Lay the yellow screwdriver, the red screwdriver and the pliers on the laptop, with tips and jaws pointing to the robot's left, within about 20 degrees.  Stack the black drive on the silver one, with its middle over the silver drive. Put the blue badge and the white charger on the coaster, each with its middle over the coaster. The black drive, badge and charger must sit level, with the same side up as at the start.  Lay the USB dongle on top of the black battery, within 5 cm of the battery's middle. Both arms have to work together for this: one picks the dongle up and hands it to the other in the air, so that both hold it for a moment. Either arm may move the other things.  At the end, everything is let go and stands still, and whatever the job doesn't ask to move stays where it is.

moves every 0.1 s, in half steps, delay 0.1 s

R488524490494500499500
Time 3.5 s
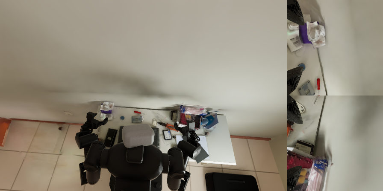C560 R587802364487557581599499516092e561793247 L419803376529558576594499465093e417793258

R475548481489500498500
R456580469481498498500
R446600461477498497500e498480451
R437614455473498498500e501478451
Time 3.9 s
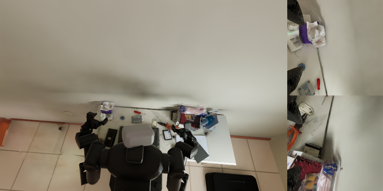C560 R582813360489564576599498515092e559792242 L419803376529558576594499465093e417793258

R435620449471498498500
R439610454473498500500
R442600458476498501500
R456572469484498500500e506494490
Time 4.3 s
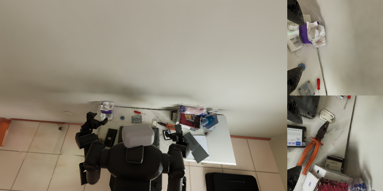C560 R571835351491577563599499516092e558789236 L419803376529558576594499465093e417793258

R468552476487498499500e513494493
R487528487494498499500
R493510495
R497504497
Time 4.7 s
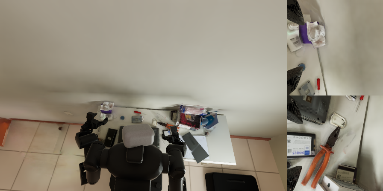C560 R566844348490581557599500517092e559789235 L419803376529558576594499465093e417793258

R499502496
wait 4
R502528502
R505556505
R503568497
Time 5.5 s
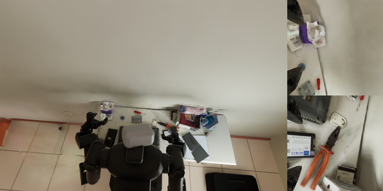C560 R566847349490581558598500517092e558788234 L419803376529558576594499465093e417793258

R503564497496502501500e514498499
R501544496e528496498
R503522497
R500508500500500498460
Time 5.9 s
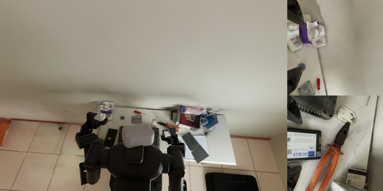C560 R566858348490582557599501516092e560788234 L419803376529558576594499465093e417793258

R498504498500500500460
R498502500500500500460
R500502498500500500460
R500502498500500500460e510498498
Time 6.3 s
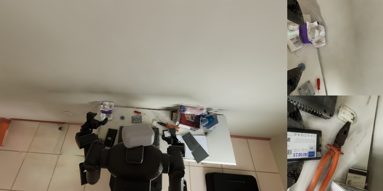C560 R566858348491582557599500516074e560788234 L419803376529558576594499465093e417793258

R500502498500500500460e510498500
hold
hold
hold
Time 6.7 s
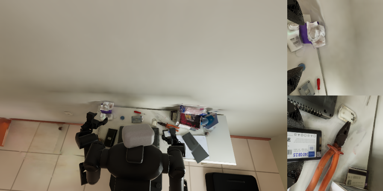C560 R566858348491582557599500516074e561787233 L419803376529558576594499465093e417793258

hold
R503476485
R506450472
R525430445503510497490
R541428417503520495490
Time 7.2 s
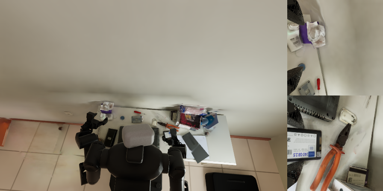C560 R567852343492582557599500515074e560784228 L419803376529558576594499465093e417793258

R559458389501528494490e458414394
R572478380502532491490e448396395
R576504373498534490490
R568516381498532492490
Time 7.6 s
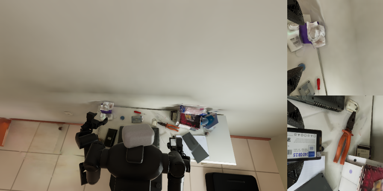C560 R579845323507580559600495495074e552769210 L419803376529558576594499465093e417793258

R542536423497520495490e512434461
R522556452495510497490e524476487
R504538489
R499524494
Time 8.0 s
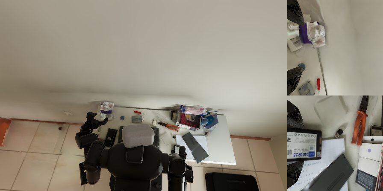C560 R587852309517581557598492482074e552757203 L419803376529558576594499465093e417793258

R499506506e524496499
R500498508e524496499
R499498504
R498498502
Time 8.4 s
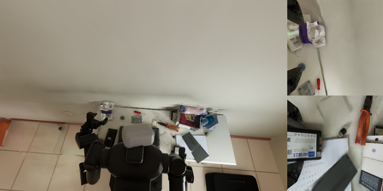C560 R587854308517581556598492482074e555757202 L419803376529558576594499465093e417793258

R499498504
R499498504
R499498504
R499498504
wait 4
R500498502500500500518
R500498502500500500518
R500500500500500500516
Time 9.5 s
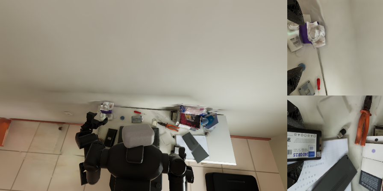C560 R587854309517581557598492482079e555757202 L419803376529558576594499465093e417793258

R502500500500500500508
hold
hold
hold
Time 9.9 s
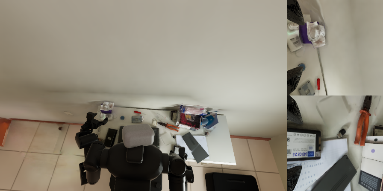C560 R587854309517581557598492482092e555756202 L419803376529558576594499465093e417793258

hold
R498476502500498500500
R497452505498496500500
R493426522496486501500e559476497
R488414539492478502500e588492511
R481432570487462499500
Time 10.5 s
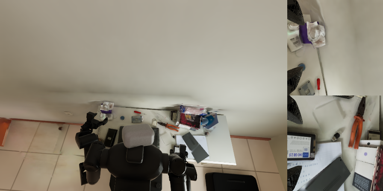C560 R585844311511583555599494488092e563756204 L419803376529558576594499465093e417793258

R473454600485452499500
R469470621487448499500
R471480627487448497500
R467492620485446495490
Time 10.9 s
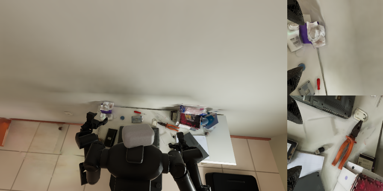C560 R578837328494590543597496523092e589768227 L419803376529558576594499465093e417793258

R467494620485444495490
R475504602484442493487
R487510589485442489491
R499520570485440487490e558394643
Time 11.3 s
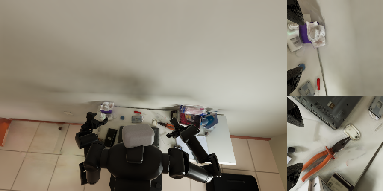C560 R571837350481594527580498560080e612765265 L419803376529558576594499465093e417793258

R506522564489438488493e527420615
R516524554491440488490e507452587
R516524546491444488493
R511520532494460491495
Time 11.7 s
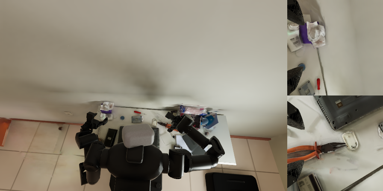C560 R570841362479597512548499588070e617752287 L419803376529558576594499465093e417793258

R505514523496474493500
R502508510497488497500
R499504504
hold
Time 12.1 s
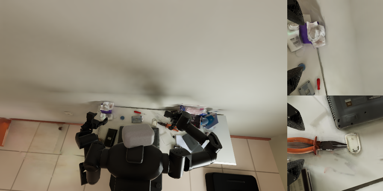C560 R572843366482598506533500594067e616751293 L419803376529558576594499465093e417793258

hold
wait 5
R502524502
R505548503
R505558497
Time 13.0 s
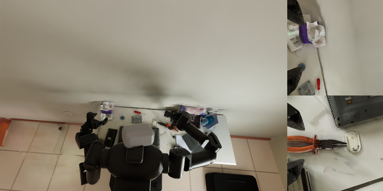C560 R572846367481598507532500595067e615752293 L419803376529558576594499465093e417793258

R505556493
R503540493
R503526493
R502512498500500500460
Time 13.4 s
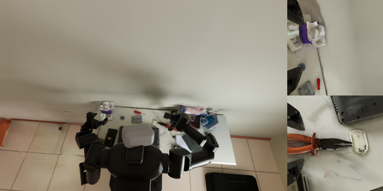C560 R572855367481598506533500595067e613756294 L419803376529558576594499465093e417793258

R501506496500500500460
R501504496500500498460
R501504496500500498460
R501504496500500500460
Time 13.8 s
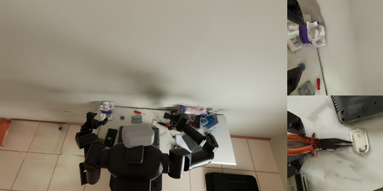C560 R572855367481598506532500595044e613756294 L419803376529558576594499465093e417793258

R501504496500500500460
R501504496
R501502496
R501502496
R501504496
R501502496
R502502498
R502502498
R501502496
R502502498
R499476496
R497450497
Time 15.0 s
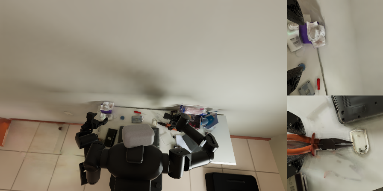C560 R572855366482598506533500595044e613756293 L419803376529558576594499465093e417793258

R473418500502494500490
R452396504504492499490
R412424489503486497490
R387458478503480495490
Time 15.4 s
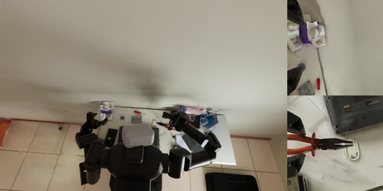C560 R567842363484599504531501595044e614753295 L419803376529558576594499465093e417793258

R365482462502476498490
R369488465503478497490e447542557
R371490465501478496490e434540564
R369492461499478496490
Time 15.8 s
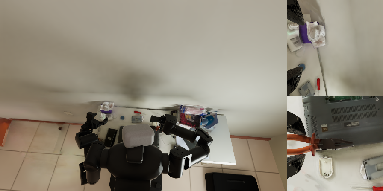C560 R543839354488599502518501598044e606759305 L419803376529558576594499465093e417793258

R381504469502480498490
R396518474503482497490
R437534485503488497490
R470544492
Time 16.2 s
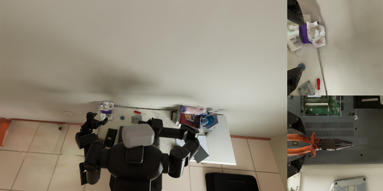C560 R521842347490599500505500600044e591766315 L419803376529558576594499465093e417793258

R492534500
R494518501
R495504507
R495498507
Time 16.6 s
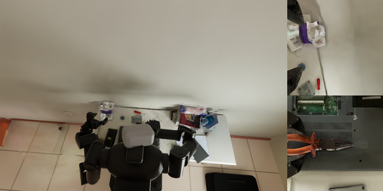C560 R519848346491600500504501600044e588770315 L419803376529558576594499465093e417793258

R495498507
R495498507
R495498507
R495496507
R495496507
R495496507
R495496507502498500520
R495496507502498500520
R495496507500500502518
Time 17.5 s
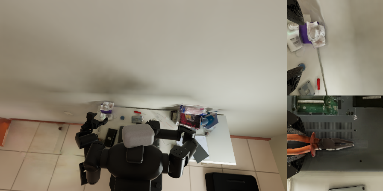C560 R518848346491600500504500600050e588770315 L419803376529558576594499465093e417793258

R499498506500500500508
hold
hold
hold
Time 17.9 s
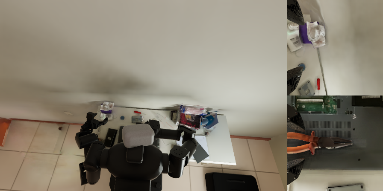C560 R518848347491600500503500600063e588769315 L419803376529558576594499465093e417793258

hold
R506474501500502502500
R512448499501504504500
R545436500506520511500
R577438495510534518500e573526384
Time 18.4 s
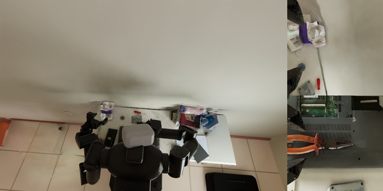C560 R521841347488599502507499600063e591769311 L419803376529558576594499465093e417793258

R609476474509544523495
R622496477514550526495
R636506474514556526487
R648504474518560525489e487506237
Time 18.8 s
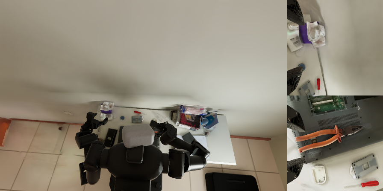C560 R539835346475595516535494593059e603774280 L419803376529558576594499465093e417793258

R668512471522564524484e443498232
R687522467525570521488e401492243
R688542461522570516483e384488290
R673558456517562511488e386490353
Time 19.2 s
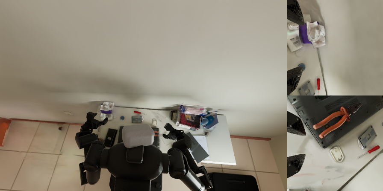C560 R561836346468586541566489575041e594776242 L419803376529558576594499465093e417793258

R609552464508540507490
R558534483505522505495
R527516492502510502500
R511508494
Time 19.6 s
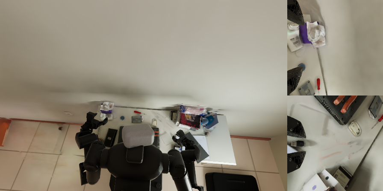C560 R581844341476581554583488555030e579776225 L419803376529558576594499465093e417793258

hold
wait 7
R501520496502502498500
R502538491501504496500
R499550486
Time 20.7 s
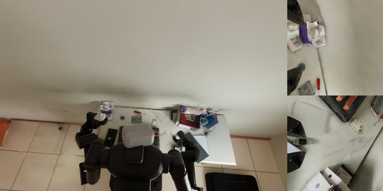C560 R582847340479581555584486553030e578776224 L419803376529558576594499465093e417793258

R498546492
R502534498
R500520502
R501508504502500500470
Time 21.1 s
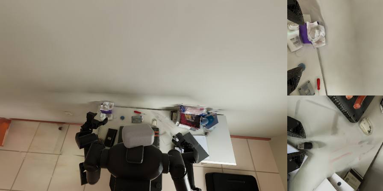C560 R582855338479581554584486552030e576776224 L419803376529558576594499465093e417793258

R501502504502500500470
R500500502500500500480e508496500
R500500502500500500483e511496502
R500500500500498500483
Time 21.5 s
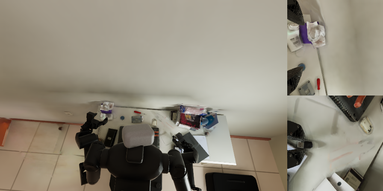C560 R582856339480581555584486552017e577777224 L419803376529558576594499465093e417793258

R500500500500500500483
hold
hold
hold
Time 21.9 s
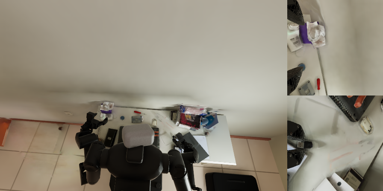C560 R582856339480581555584486552017e577776224 L419803376529558576594499465093e417793258

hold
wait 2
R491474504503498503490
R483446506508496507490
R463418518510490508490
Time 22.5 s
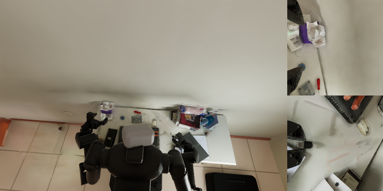C560 R581852339477580556584487553017e578776224 L419803376529558576594499465093e417793258

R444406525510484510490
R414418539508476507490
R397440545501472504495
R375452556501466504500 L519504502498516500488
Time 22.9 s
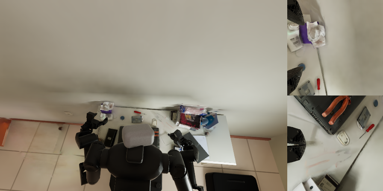C560 R567837344466576555577490563000e580775225 L419803376529558576594499465093e417793258

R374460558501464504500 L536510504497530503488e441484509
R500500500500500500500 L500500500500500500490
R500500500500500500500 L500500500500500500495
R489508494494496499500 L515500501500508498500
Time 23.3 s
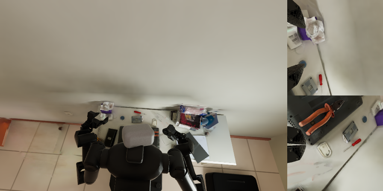C560 R553833350457576549569492572000e586779235 L423803376536558573590498457081e412792258

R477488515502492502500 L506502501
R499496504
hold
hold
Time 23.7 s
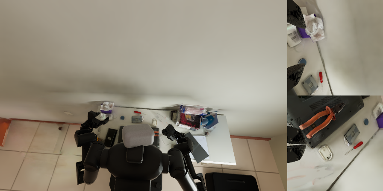C560 R551833350456576547567493574000e587779236 L424803376538559572589498455081e412792258

R530504497498506502517
R559510491497510503517
R590532480495516503531
R599546476493518506523
R583550478493514504516
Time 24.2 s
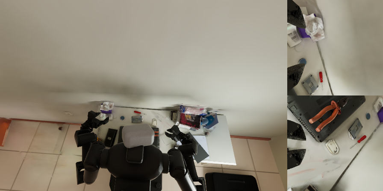C560 R563836348457576549572496569024e586778233 L424803376538559572589498455081e412792258

R558542485497510503507
R527524492498506502500
R511510494
hold
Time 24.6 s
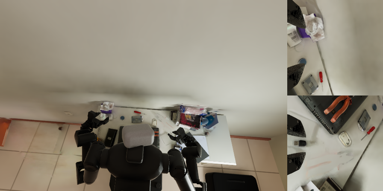C560 R572843345458576549576499565035e585777231 L424803376538559572589498455081e412792258

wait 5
R498524500500502500496
R494548501500506500500
R491558498
R492552502
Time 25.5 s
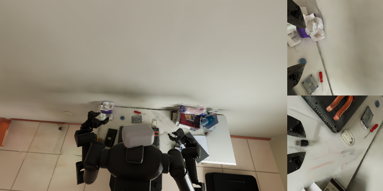C560 R572849345460576551578499563032e583778231 L424803376538559572589498455081e412792258

R498536502
R498522502
R498510502500500500468
R498504502500500500468
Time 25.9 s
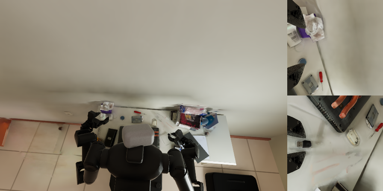C560 R572855345460576551578500563027e582780232 L424803376538558572589498455081e412792258

R498500502500500500478
R498500502500500500483
R498500502500500500483
R500500502500500500483
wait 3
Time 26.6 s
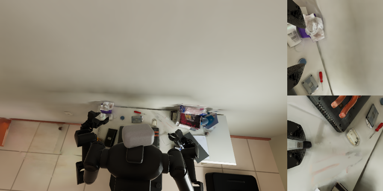C560 R571855346460576551578500563018e582780232 L424803376538558572589498455081e412792258

hold
R493474504503498503490
R485444505508496507490
R460414515512490508490
R441402519510486508490
R409414534508478507490 L515506503498514502491
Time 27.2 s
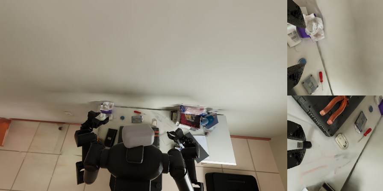C560 R566843347454572552575500566018e582779233 L424803376538558572589498455081e411791259

R389434545507470503490 L532510505497528503491
R370452551504466501490 L549516508495544505483
R368464552502466498490 L561520509495556507487
R364474552502464498490 L568526512494564510482
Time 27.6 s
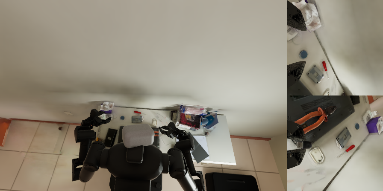C560 R544832356443570543561500580018e587783245 L433805377553561559575498434068e402788264

R362482553501464496490 L572528511494568510488e417456588
R364492552499464494490 L572528513496568511483
R362492553499464494490 L570528511497568513488
R365494554499464494490 L578532511498568511484
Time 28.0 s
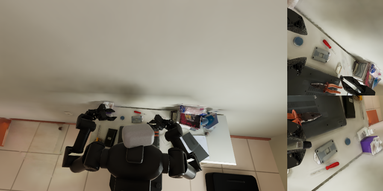C560 R517830366437573527539500592018e587787272 L449809379571566525534500406050e388781282

R366494552501464494490 L583538513498566511489
R380496549501468494490 L579550507500546508492
R389496545501472496490 L575556504501526506500
R419496534501480496490 L561550497498512500500
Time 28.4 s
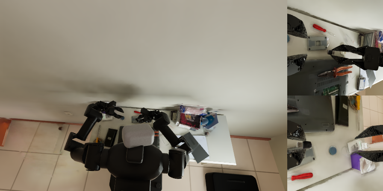C560 R491830376435575511517500599018e576787298 L464818380570571498496501400037e388777302

R442498523499484496490 L544536496
R472500512500492498490 L520518500
R491498506 L508506498
hold
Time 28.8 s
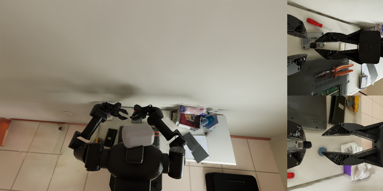C560 R481829380436577505508500600018e569785308 L472824380570571494492500400036e393779304

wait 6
L513512501
L525524501
L532528497
L528524498
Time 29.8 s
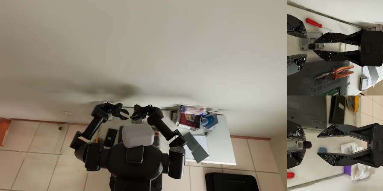C560 R481829380436577505508500600018e569785308 L475827380570571495493500400036e395781305

L520516498
L512510499
L506504501500502500464
L502500500500502500464
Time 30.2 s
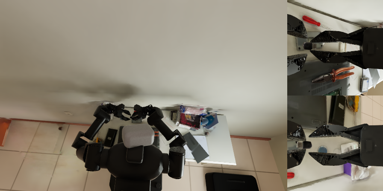C560 R481829380436577505508500600018e569785308 L478830380570571495492500400031e397782305

L502498500500500500474
L500498500500500500483
L500500500500500500483
L502500500500500500483
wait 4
R500500500500500500523
R500500500500500500523
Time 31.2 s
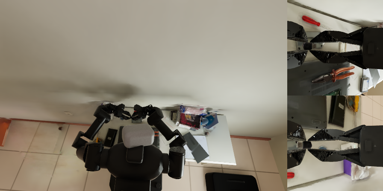C560 R481829380436577505508499600019e569785308 L478830380570571495492500400018e397782305

R500500500500500500519
R500500500500500500508
hold
hold
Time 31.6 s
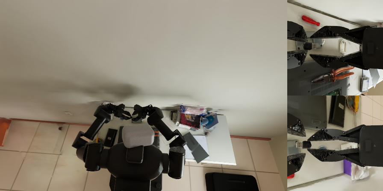C560 R481829380436577505508499600039e569784308 L478830380570571494492500400018e397782305

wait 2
R520480498 L478490493
R540458495 L456480485
R581448495502510502500 L427496459500496502490
R606448489503516503500 L414512435
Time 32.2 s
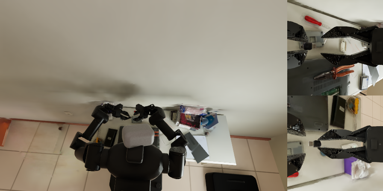C560 R487824379436577506509499600039e573784306 L473827378571571495493501400018e393780301

R628472478499524504500 L404528417498496502490
R634486475499528504500 L399530414498494502490
R639496471501530504500 L398532410498494502490
R640494473501530506500 L398532410
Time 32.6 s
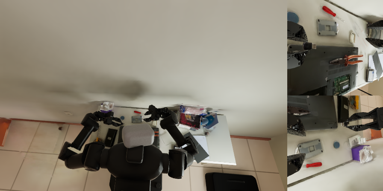C560 R512818376436575518525499597039e587784292 L455831362571571498496501400018e381774283

R641496471501530506500 L398532408498494502490
R643496473501532504500 L398532410498492500490
R633498473501530504500 L413550423496494501490
R622496475501526504500 L427566436497494503490
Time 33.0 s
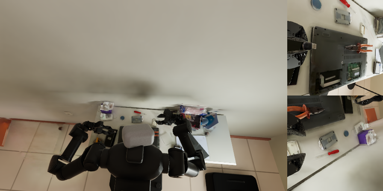C560 R540816371438571532545499589039e595783271 L436837345571571500499502400018e376766264

R592498480500520502500 L456566458
R564500486500514500500 L479560478
R529500492500506500500 L494538491
R509500496 L497522497
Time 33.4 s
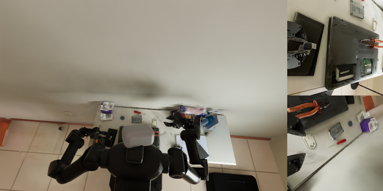C560 R556816368442571540556499583039e596781260 L428849338570571501501500400018e377767260

R499502496 L498510500
R499502496 L500504498
hold
hold
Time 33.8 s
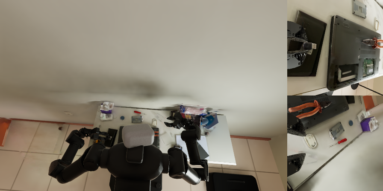C560 R557816368442571541556499583039e596781259 L428851338570571501501500400018e378767260

hold
L500500498500500498514
L500500500500500500512
L500502500500500500510
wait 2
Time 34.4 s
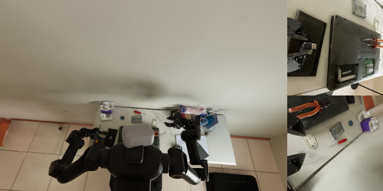C560 R557816367442571540556499583039e596781259 L428851338570571501501500400028e378768260

hold
hold
L505474503
L508448507500500502500
L526430527503504514500
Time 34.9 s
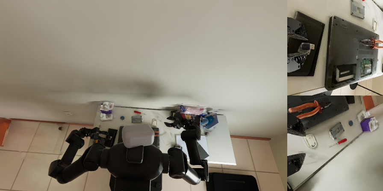C560 R557816367442571540556499583039e596781259 L429848339570571501501500400028e377767261

L547424545503506522500
L576444567508508527500
L592474582509510533500
L602488584509512533500
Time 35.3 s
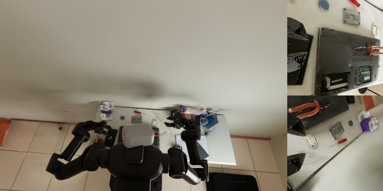C560 R557816367442571540556499583039e596781259 L438838350557582502500502400028e375765269

L605492586511512532500
L607494585511514532500
L613494584511514530500
L609498587511512532500
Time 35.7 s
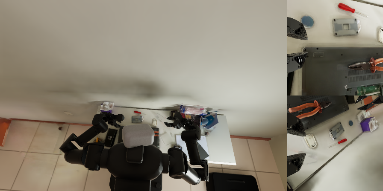C560 R557816367442571540556499583039e596781259 L457837368534594505492508401028e385773298

L607500587511512532500
L605504586511512532500
L601508586514512534500
L589512579513512530500
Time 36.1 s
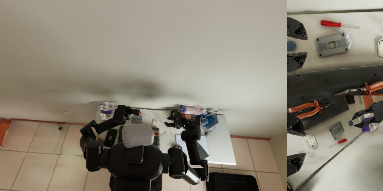C560 R557816367442571540556499583039e596781259 L477838386512599512482514403028e409776324

L577516569512510528500
L552514552509506521500e590468546
L541510536507504515500e565470533
L513502524506502509500
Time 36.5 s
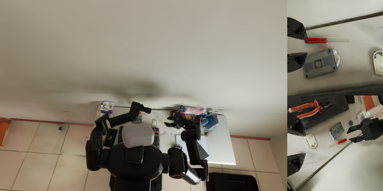C560 R557816367442571540556499583039e596781259 L492841398496598518474517405028e430771336

L505500505
L496502501
L497502503
L496502501
hold
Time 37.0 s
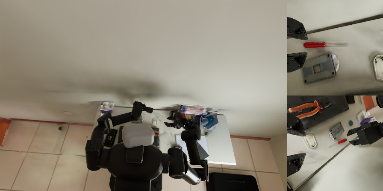C560 R557816367442571540556499583039e596781259 L493841400494598520472518406028e434770338

hold
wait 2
L496528511
L495556522500498500500
L493568516
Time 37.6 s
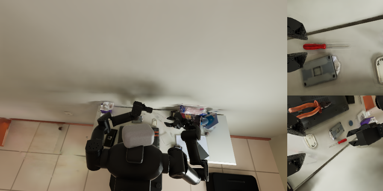C560 R557816367442571540556499583039e596781259 L492844402494598521472519406028e434770337

L496564511
L499544504
L500524498
L504510499498500498471
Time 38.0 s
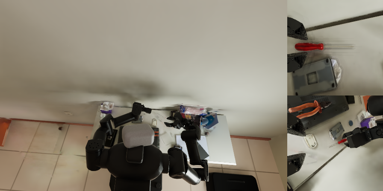C560 R557816367442571540556499583039e596781259 L491855405494598520473518405028e438773335

L503504497498500498471
L504500499500500500480
L504502499500500500480
L503502497500500500480
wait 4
L503474493
L503448487500502500490
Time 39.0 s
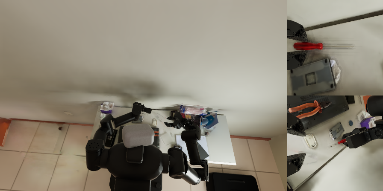C560 R557816367442571540556499583039e596781259 L491855404494598519473517405021e438773335

L500432484504528499490
L497428476506550499490
L487452470507564496490
L487472470507570496490
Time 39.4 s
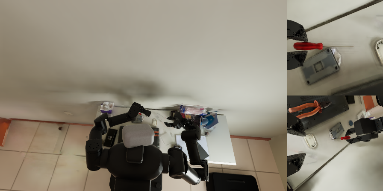C560 R557816367442571540556499583039e596781259 L493844398500598522451519415021e425770336

L479484468505570497490
L483482471505572495490
L480482476505570495490
L480482476505570497490
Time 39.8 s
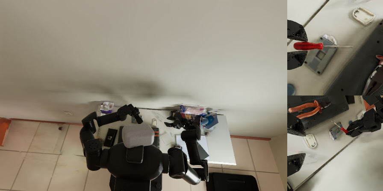C560 R557816367442571540556499583039e596781259 L492841390517597520415524453021e407764335

L479486472505570497490
L480488474503568495490
L480492474501568496490
L480494476501568496490
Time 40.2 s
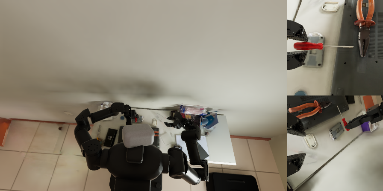C560 R557816367442571540556499583039e596781259 L490839381530595509405529504021e400755337

L482496473501568496490e522478524
L487494470499570496490e535482527
L494492471497570495490
L494490473499568494490
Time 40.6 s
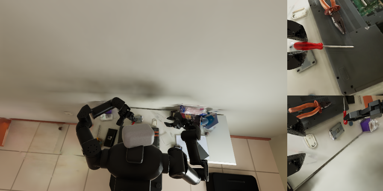C560 R557816367442571540556499583039e596781259 L487839372534594490421534551021e405750342

L493492469497568497490
L494490464497570497490
L498490462495574497490
L491494457496576499490e537438529
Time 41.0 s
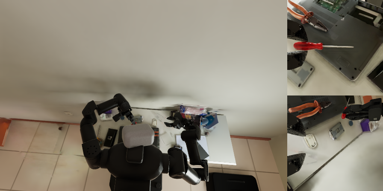C560 R557816367442571540556499583039e596781259 L486838365528592472456539581021e414745347

L487510460496574501490e540446524
L478524466497566503490
L485542477498542502490
L492550490500522502490
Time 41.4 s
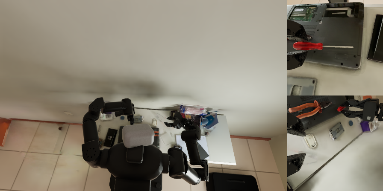C560 R557816367442571540556499583039e596781259 L484841357512590459499542591021e421738351

L495538497498508502490
L495522497
L500508502
hold
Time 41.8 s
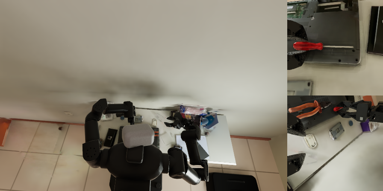C560 R557816367442571540556499583039e596781259 L483848356508590457505543590021e424740351

L501500504
L499500504
L499500504
L501500504
L501498504
hold
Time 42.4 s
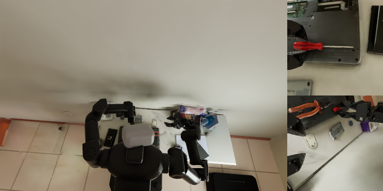C560 R557816367442571540556499583039e596781259 L484848356508590457505542590021e424740351

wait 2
L500500500500502500516
L500500500500502500516
L500500500500500500513
L500500500500500500506
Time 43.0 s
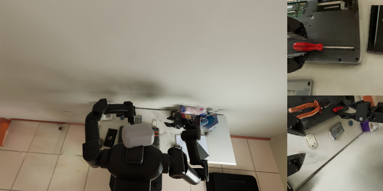C560 R557816367442571540556499583039e596781259 L484848356508590457505542590032e424740351

hold
hold
hold
hold
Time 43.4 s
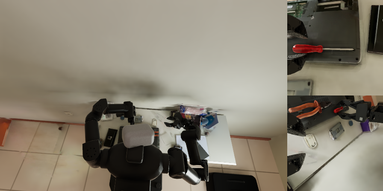C560 R557816367442571540556499583039e596781259 L484848356508590457505542590035e424740351

L491472498502496502500
L485444495503492503500
L448434487508472508500
L415440476514454515500
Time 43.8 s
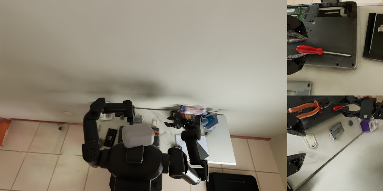C560 R557816367442571540556499583039e596781259 L480842355508591460498541591035e419738350

L385466462511442522500
L379490455509436525500
L364502450506432529500e391492440
L343502446503424534500e382464430
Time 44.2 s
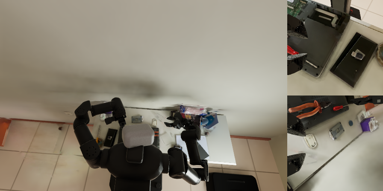C560 R557816367442571540556499583039e596781259 L462836348508595470461530587035e399739342

L321502447501418541500e379458416
L317504442495416542500e386466402
L331508441490426537505e410480405
L353510444486434532505
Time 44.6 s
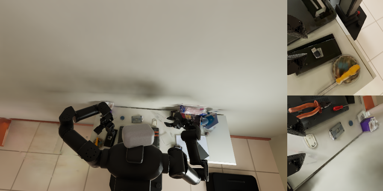C560 R557816367442571540556499583039e596781259 L431836339499596472417515554036e380734328

L375516454485444526505
L385520460486450521500
L415518469489462515500
L439516474490472510500
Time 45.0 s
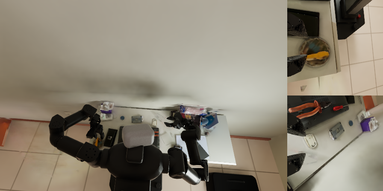C560 R557816367442571540556499583039e596781259 L407839330496592462402503517040e370732315

L470508486493486506500
L486504493
L497502497
L499502496
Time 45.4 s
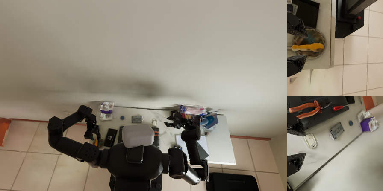C560 R557816367442571540556499583039e596781259 L401840328496591458400500508040e369732312

L501500496
L501500496
L499500496
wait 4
L496524501500494500500
L493548504500490500500
L493554506500492500500
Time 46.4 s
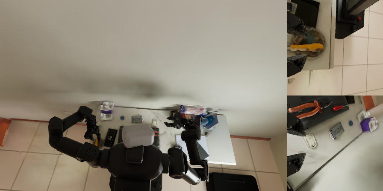C560 R557816367442571540556499583039e596781259 L401844328498591458400500506040e370733313

L497550505
L499536504
L500522502
L501510504502498502460
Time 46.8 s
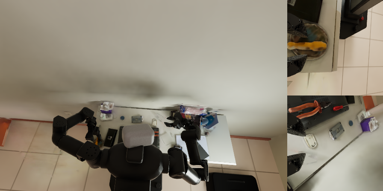C560 R557816367442571540556499583039e596781259 L400852328499590457400500504040e372736316

L501502504502498502460
L501500504500500500469
L501500504500500500483
L501500504500500500483
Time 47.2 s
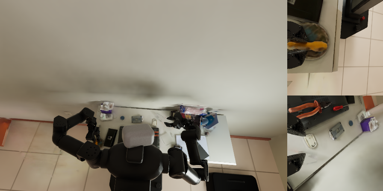C560 R557816367442571540556499583039e596781259 L400853328498591458400499503018e372737316

L500500502500500500483
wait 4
L504472501500498500490
L511444502500494500490
L543428507502480500490
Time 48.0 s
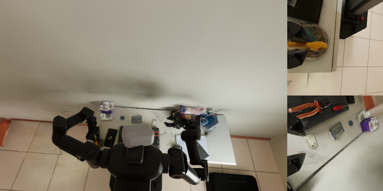C560 R557816367442571540556499583039e596781259 L401850328498590457400499502018e371736315

L574424508504466499490
L608454507503452497490
L627484509502442498490
L636496505500440500490
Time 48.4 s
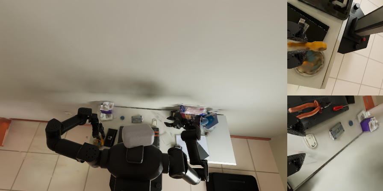C560 R557816367442571540556499583039e596781259 L419838331511591461404500472018e367732309

L635500499500440500490
L637498501502440500490e505522505
L639496500500442500490e515530521
L645494499500442498490
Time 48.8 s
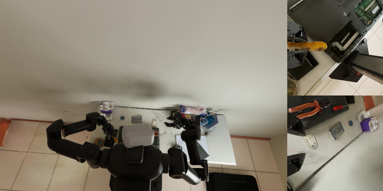C560 R557816367442571540556499583039e596781259 L446839334527592471428499431018e369735310

L643496499502442498490
L641496500502442498490
L642494502500444500490
L632506504500450500490
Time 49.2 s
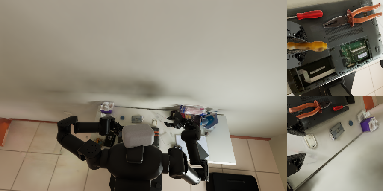C560 R557816367442571540556499583039e596781259 L474839336537592487468500405018e379745321

L626518505502454498490e607640511
L580538503499470496490e571606487
L546546494497486495490
L508540500
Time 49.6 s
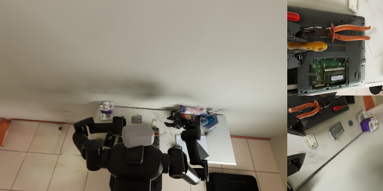C560 R557816367442571540556499583039e596781259 L494845337540592498494501400018e395765326

L503522495
L502508500
hold
hold
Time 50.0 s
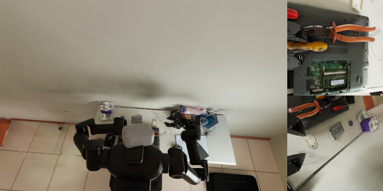C560 R557816367442571540556499583039e596781259 L494849337539592499496500400018e397767325

hold
L500502498500500500519
L500502498500500500519
L500502498500500500516
L500502500500500500507
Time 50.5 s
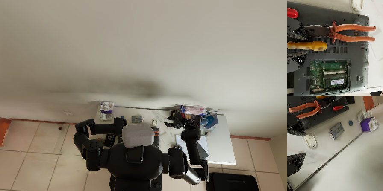C560 R557816367442571540556499583039e596781259 L494849337539592498496500400031e397767325

hold
hold
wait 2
L497474505
L494448510500496500500
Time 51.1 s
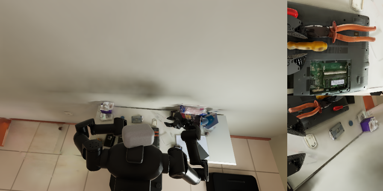C560 R557816367442571540556499583039e596781259 L494849336539592498496500400035e396767325

L473436547503484497500
L454438578503472495500
L428466600502462498500
L422488611503458497500
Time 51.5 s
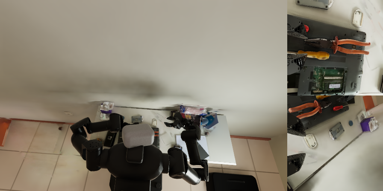C560 R557816367442571540556499583039e596781259 L488838346541591503509499400035e391764323

L414504611502456498511
L415504609501456496511e462476476
L414510611503456497515e471482480
L412514612504456499510
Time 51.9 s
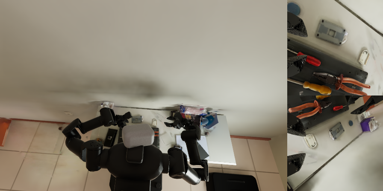C560 R557816367442571540556499583039e596781259 L473838368541590517538500408044e384761318

L424524594502462498513
L432528582502466498509
L449528556500476500508
L466524540500484498505
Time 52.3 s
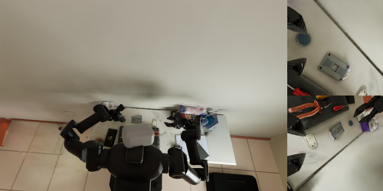C560 R557816367442571540556499583039e596781259 L458842386536589529560501420058e382761315

L488512521500492498500
L493504506e505510497
hold
hold
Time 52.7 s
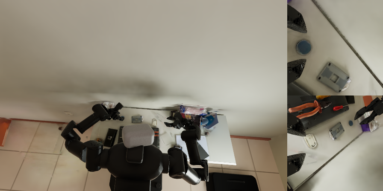C560 R557816367442571540556499583039e596781259 L455845390535589530565500424061e383762315

hold
hold
L500522498
L499546494
L499560488
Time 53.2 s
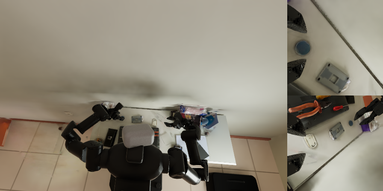C560 R557816367442571540556499583039e596781259 L455847390535588531565501424061e383763315

L500558490
L499540496
L499526496
L500510500500500500460
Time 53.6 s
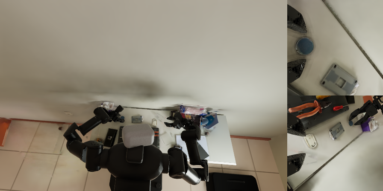C560 R557816367442571540556499583039e596781259 L455856389535589530565500424061e385766314

L500504500500500500460
L498502500500500500460
L498502500500500500460
L498502500500500500460
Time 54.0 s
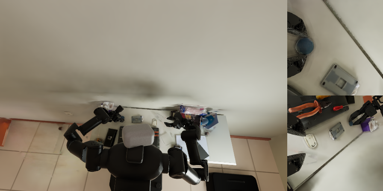C560 R557816367442571540556499583039e596781259 L455857389535588530564500424043e385766314

L498502498500500500460
hold
hold
hold
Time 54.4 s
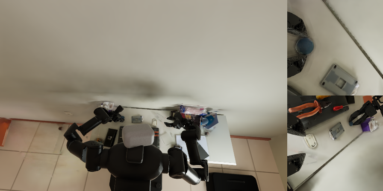C560 R557816367442571540556499583039e596781259 L456857389536588530564500424043e384766313

hold
L495472495
L492444490
L465428471504498499490
L439430446504496499490
L413462419
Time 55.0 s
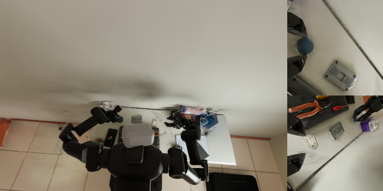C560 R557816367442571540556499583039e596781259 L451847383536588530565499424043e378759309

L406484408502496502490
L399500395e437374428
L401502393498496502490e456352450
L398502391
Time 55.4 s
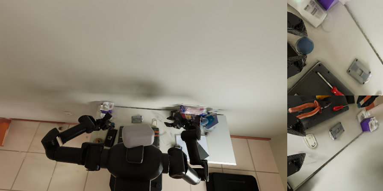C560 R557816367442571540556499583039e596781259 L433843365535588533568501426043e364737295

L393506386497496503490
L395506386497496503490e512374510
L397506383495496503490e518400517
L403520392495496505490
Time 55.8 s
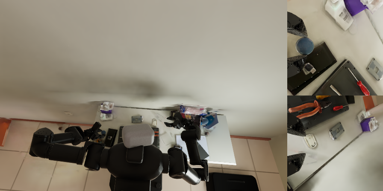C560 R557816367442571540556499583039e596781259 L413843344535587534570501428043e362711292

L409530403497496503490
L443546435
L466556467
L497538495
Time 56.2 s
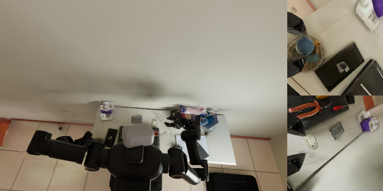C560 R557816367442571540556499583039e596781259 L398850328532589533570501429043e363708292

L500522502
L503508503
L505502503
L505500505
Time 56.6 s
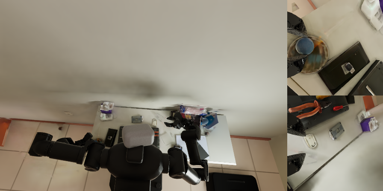C560 R557816367442571540556499583039e596781259 L397854327532589533571500429043e362713291

L503498505
L503498505
L505498505
L503498505
L503500503
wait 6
L500500500500498500514
L500500500500498500514
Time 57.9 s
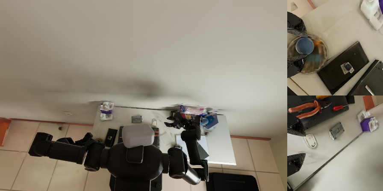C560 R557816367442571540556499583039e596781259 L398854328533588533571500429043e362713291

L502500500500500500512
L502500500500500500505
hold
hold
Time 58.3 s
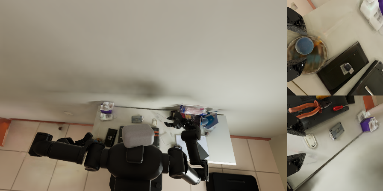C560 R557816367442571540556499583039e596781259 L398854328533588534571500430055e362712291

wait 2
L498474500
L498448502
L497414513500496500500
L500394518500492498500
L500406557501482496500
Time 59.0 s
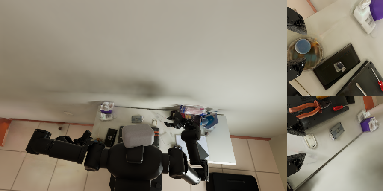C560 R557816367442571540556499583039e596781259 L398842329533588534573500432055e365702293

L500428592500470492500
L504458622502464489495
L504484632504460489495
L510498637506460489492
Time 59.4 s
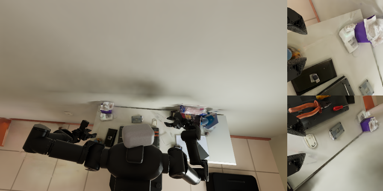C560 R557816367442571540556499583039e596781259 L398830348528587541587494452053e368694293

L510500639508458488495
L509506627508464490493
L508512613508468492495
L506514583507476492495
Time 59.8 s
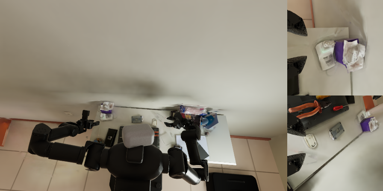C560 R557816367442571540556499583039e596781259 L399832373521583551597489479046e364707294

L506516556503484493500
L500510527502492498500
L500502510
hold
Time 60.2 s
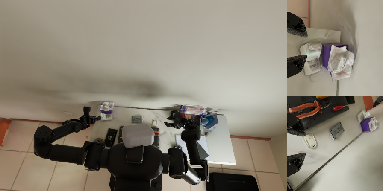C560 R557816367442571540556499583039e596781259 L400834383518581555598486488042e362719294

L498502498
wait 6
L503516512500504502500
L508530525500508502500
L514544536
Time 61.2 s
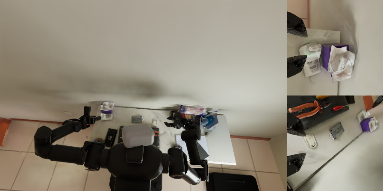C560 R557816367442571540556499583039e596781259 L400837384518582555598488486042e362723294

L516550546502502498500
L517542541
L514530536
L509518525
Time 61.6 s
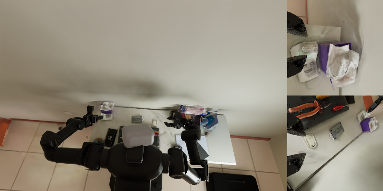C560 R557816367442571540556499583039e596781259 L402847391520582554598487483042e364740293

L508510517
L506504507500500500460
L503500503500500500460
L500500502500500500467
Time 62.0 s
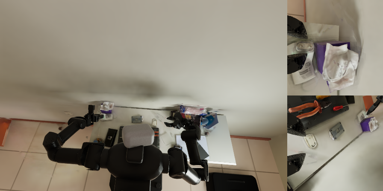C560 R557816367442571540556499583039e596781259 L403849393520581554598487484027e366746294

L502500502500500500479
L502498502500500500479
L502498502500502500479
hold
hold
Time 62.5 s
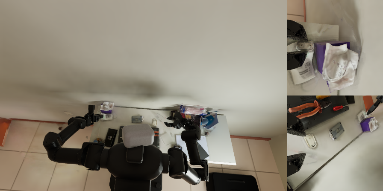C560 R557816367442571540556499583039e596781259 L403849394520582554598487483021e365745294

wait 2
L496480482
L491462467
L489462431499498504490
L497470400495498507490
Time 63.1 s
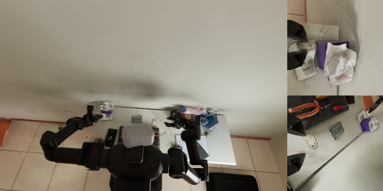C560 R557816367442571540556499583039e596781259 L402843390520581556598486484021e363737293

L510496367490500510490
L512508358490498510490
L516514351488496509490
L515512355488496509490
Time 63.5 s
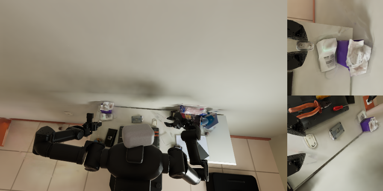C560 R557816367442571540556499583039e596781259 L404840367513583554599492488021e362716295

L518508359490498508490
L518510359490496508490
L517522371491496506490
L515534384491496506490
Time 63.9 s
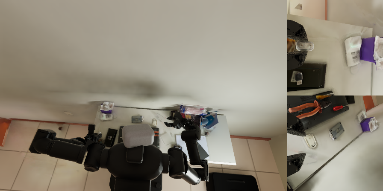C560 R557816367442571540556499583039e596781259 L407842341506586550600499490021e363712295

L510546424493496504490
L507552459
L499538486
L498522492
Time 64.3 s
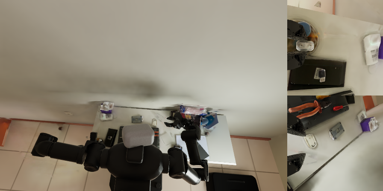C560 R557816367442571540556499583039e596781259 L409850328503588547600500492021e362721291

L500510498
hold
hold
hold
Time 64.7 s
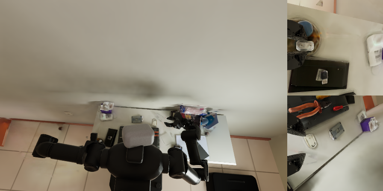C560 R557816367442571540556499583039e596781259 L408852328503588547600501492021e361723290

hold
L500500498500500500521
L500500498500500500521
L500500498500500500519
L500500500500500500508
hold
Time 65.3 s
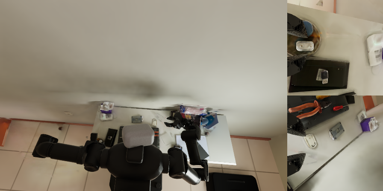C560 R557816367442571540556499583039e596781259 L409852327503588547600501492040e361723291

hold
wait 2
L500474500
L500450500
L490420508504500499500
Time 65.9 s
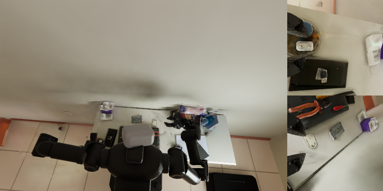C560 R557816367442571540556499583039e596781259 L409849328503588547600500492041e362719292

L479402517508500500500
L465408528513502501500
L460420533516502500500
L461444527513500501500
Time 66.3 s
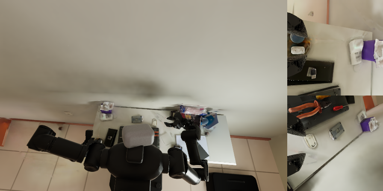C560 R557816367442571540556499583039e596781259 L404831332504584554600500492041e366702297

L470462521508500500500
L485480514
L493494504
hold
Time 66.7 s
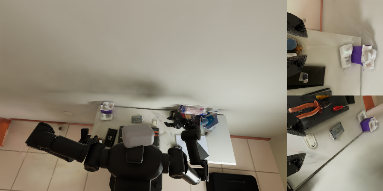C560 R557816367442571540556499583039e596781259 L399825336505581558600500492041e369695298

hold
hold
hold
hold
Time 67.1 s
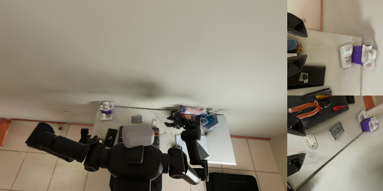C560 R557816367442571540556499583039e596781259 L399825336505581558600500492041e369695298

hold
hold
hold
hold
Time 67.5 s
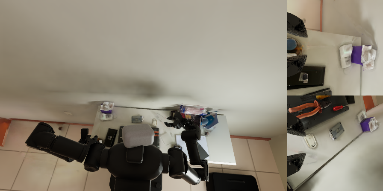C560 R557816367442571540556499583039e596781259 L399825336505581558600500492041e369695298

hold
hold
hold
hold
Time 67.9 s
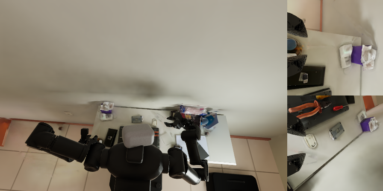C560 R557816367442571540556499583039e596781259 L399825336505581558600500492041e369695298

done
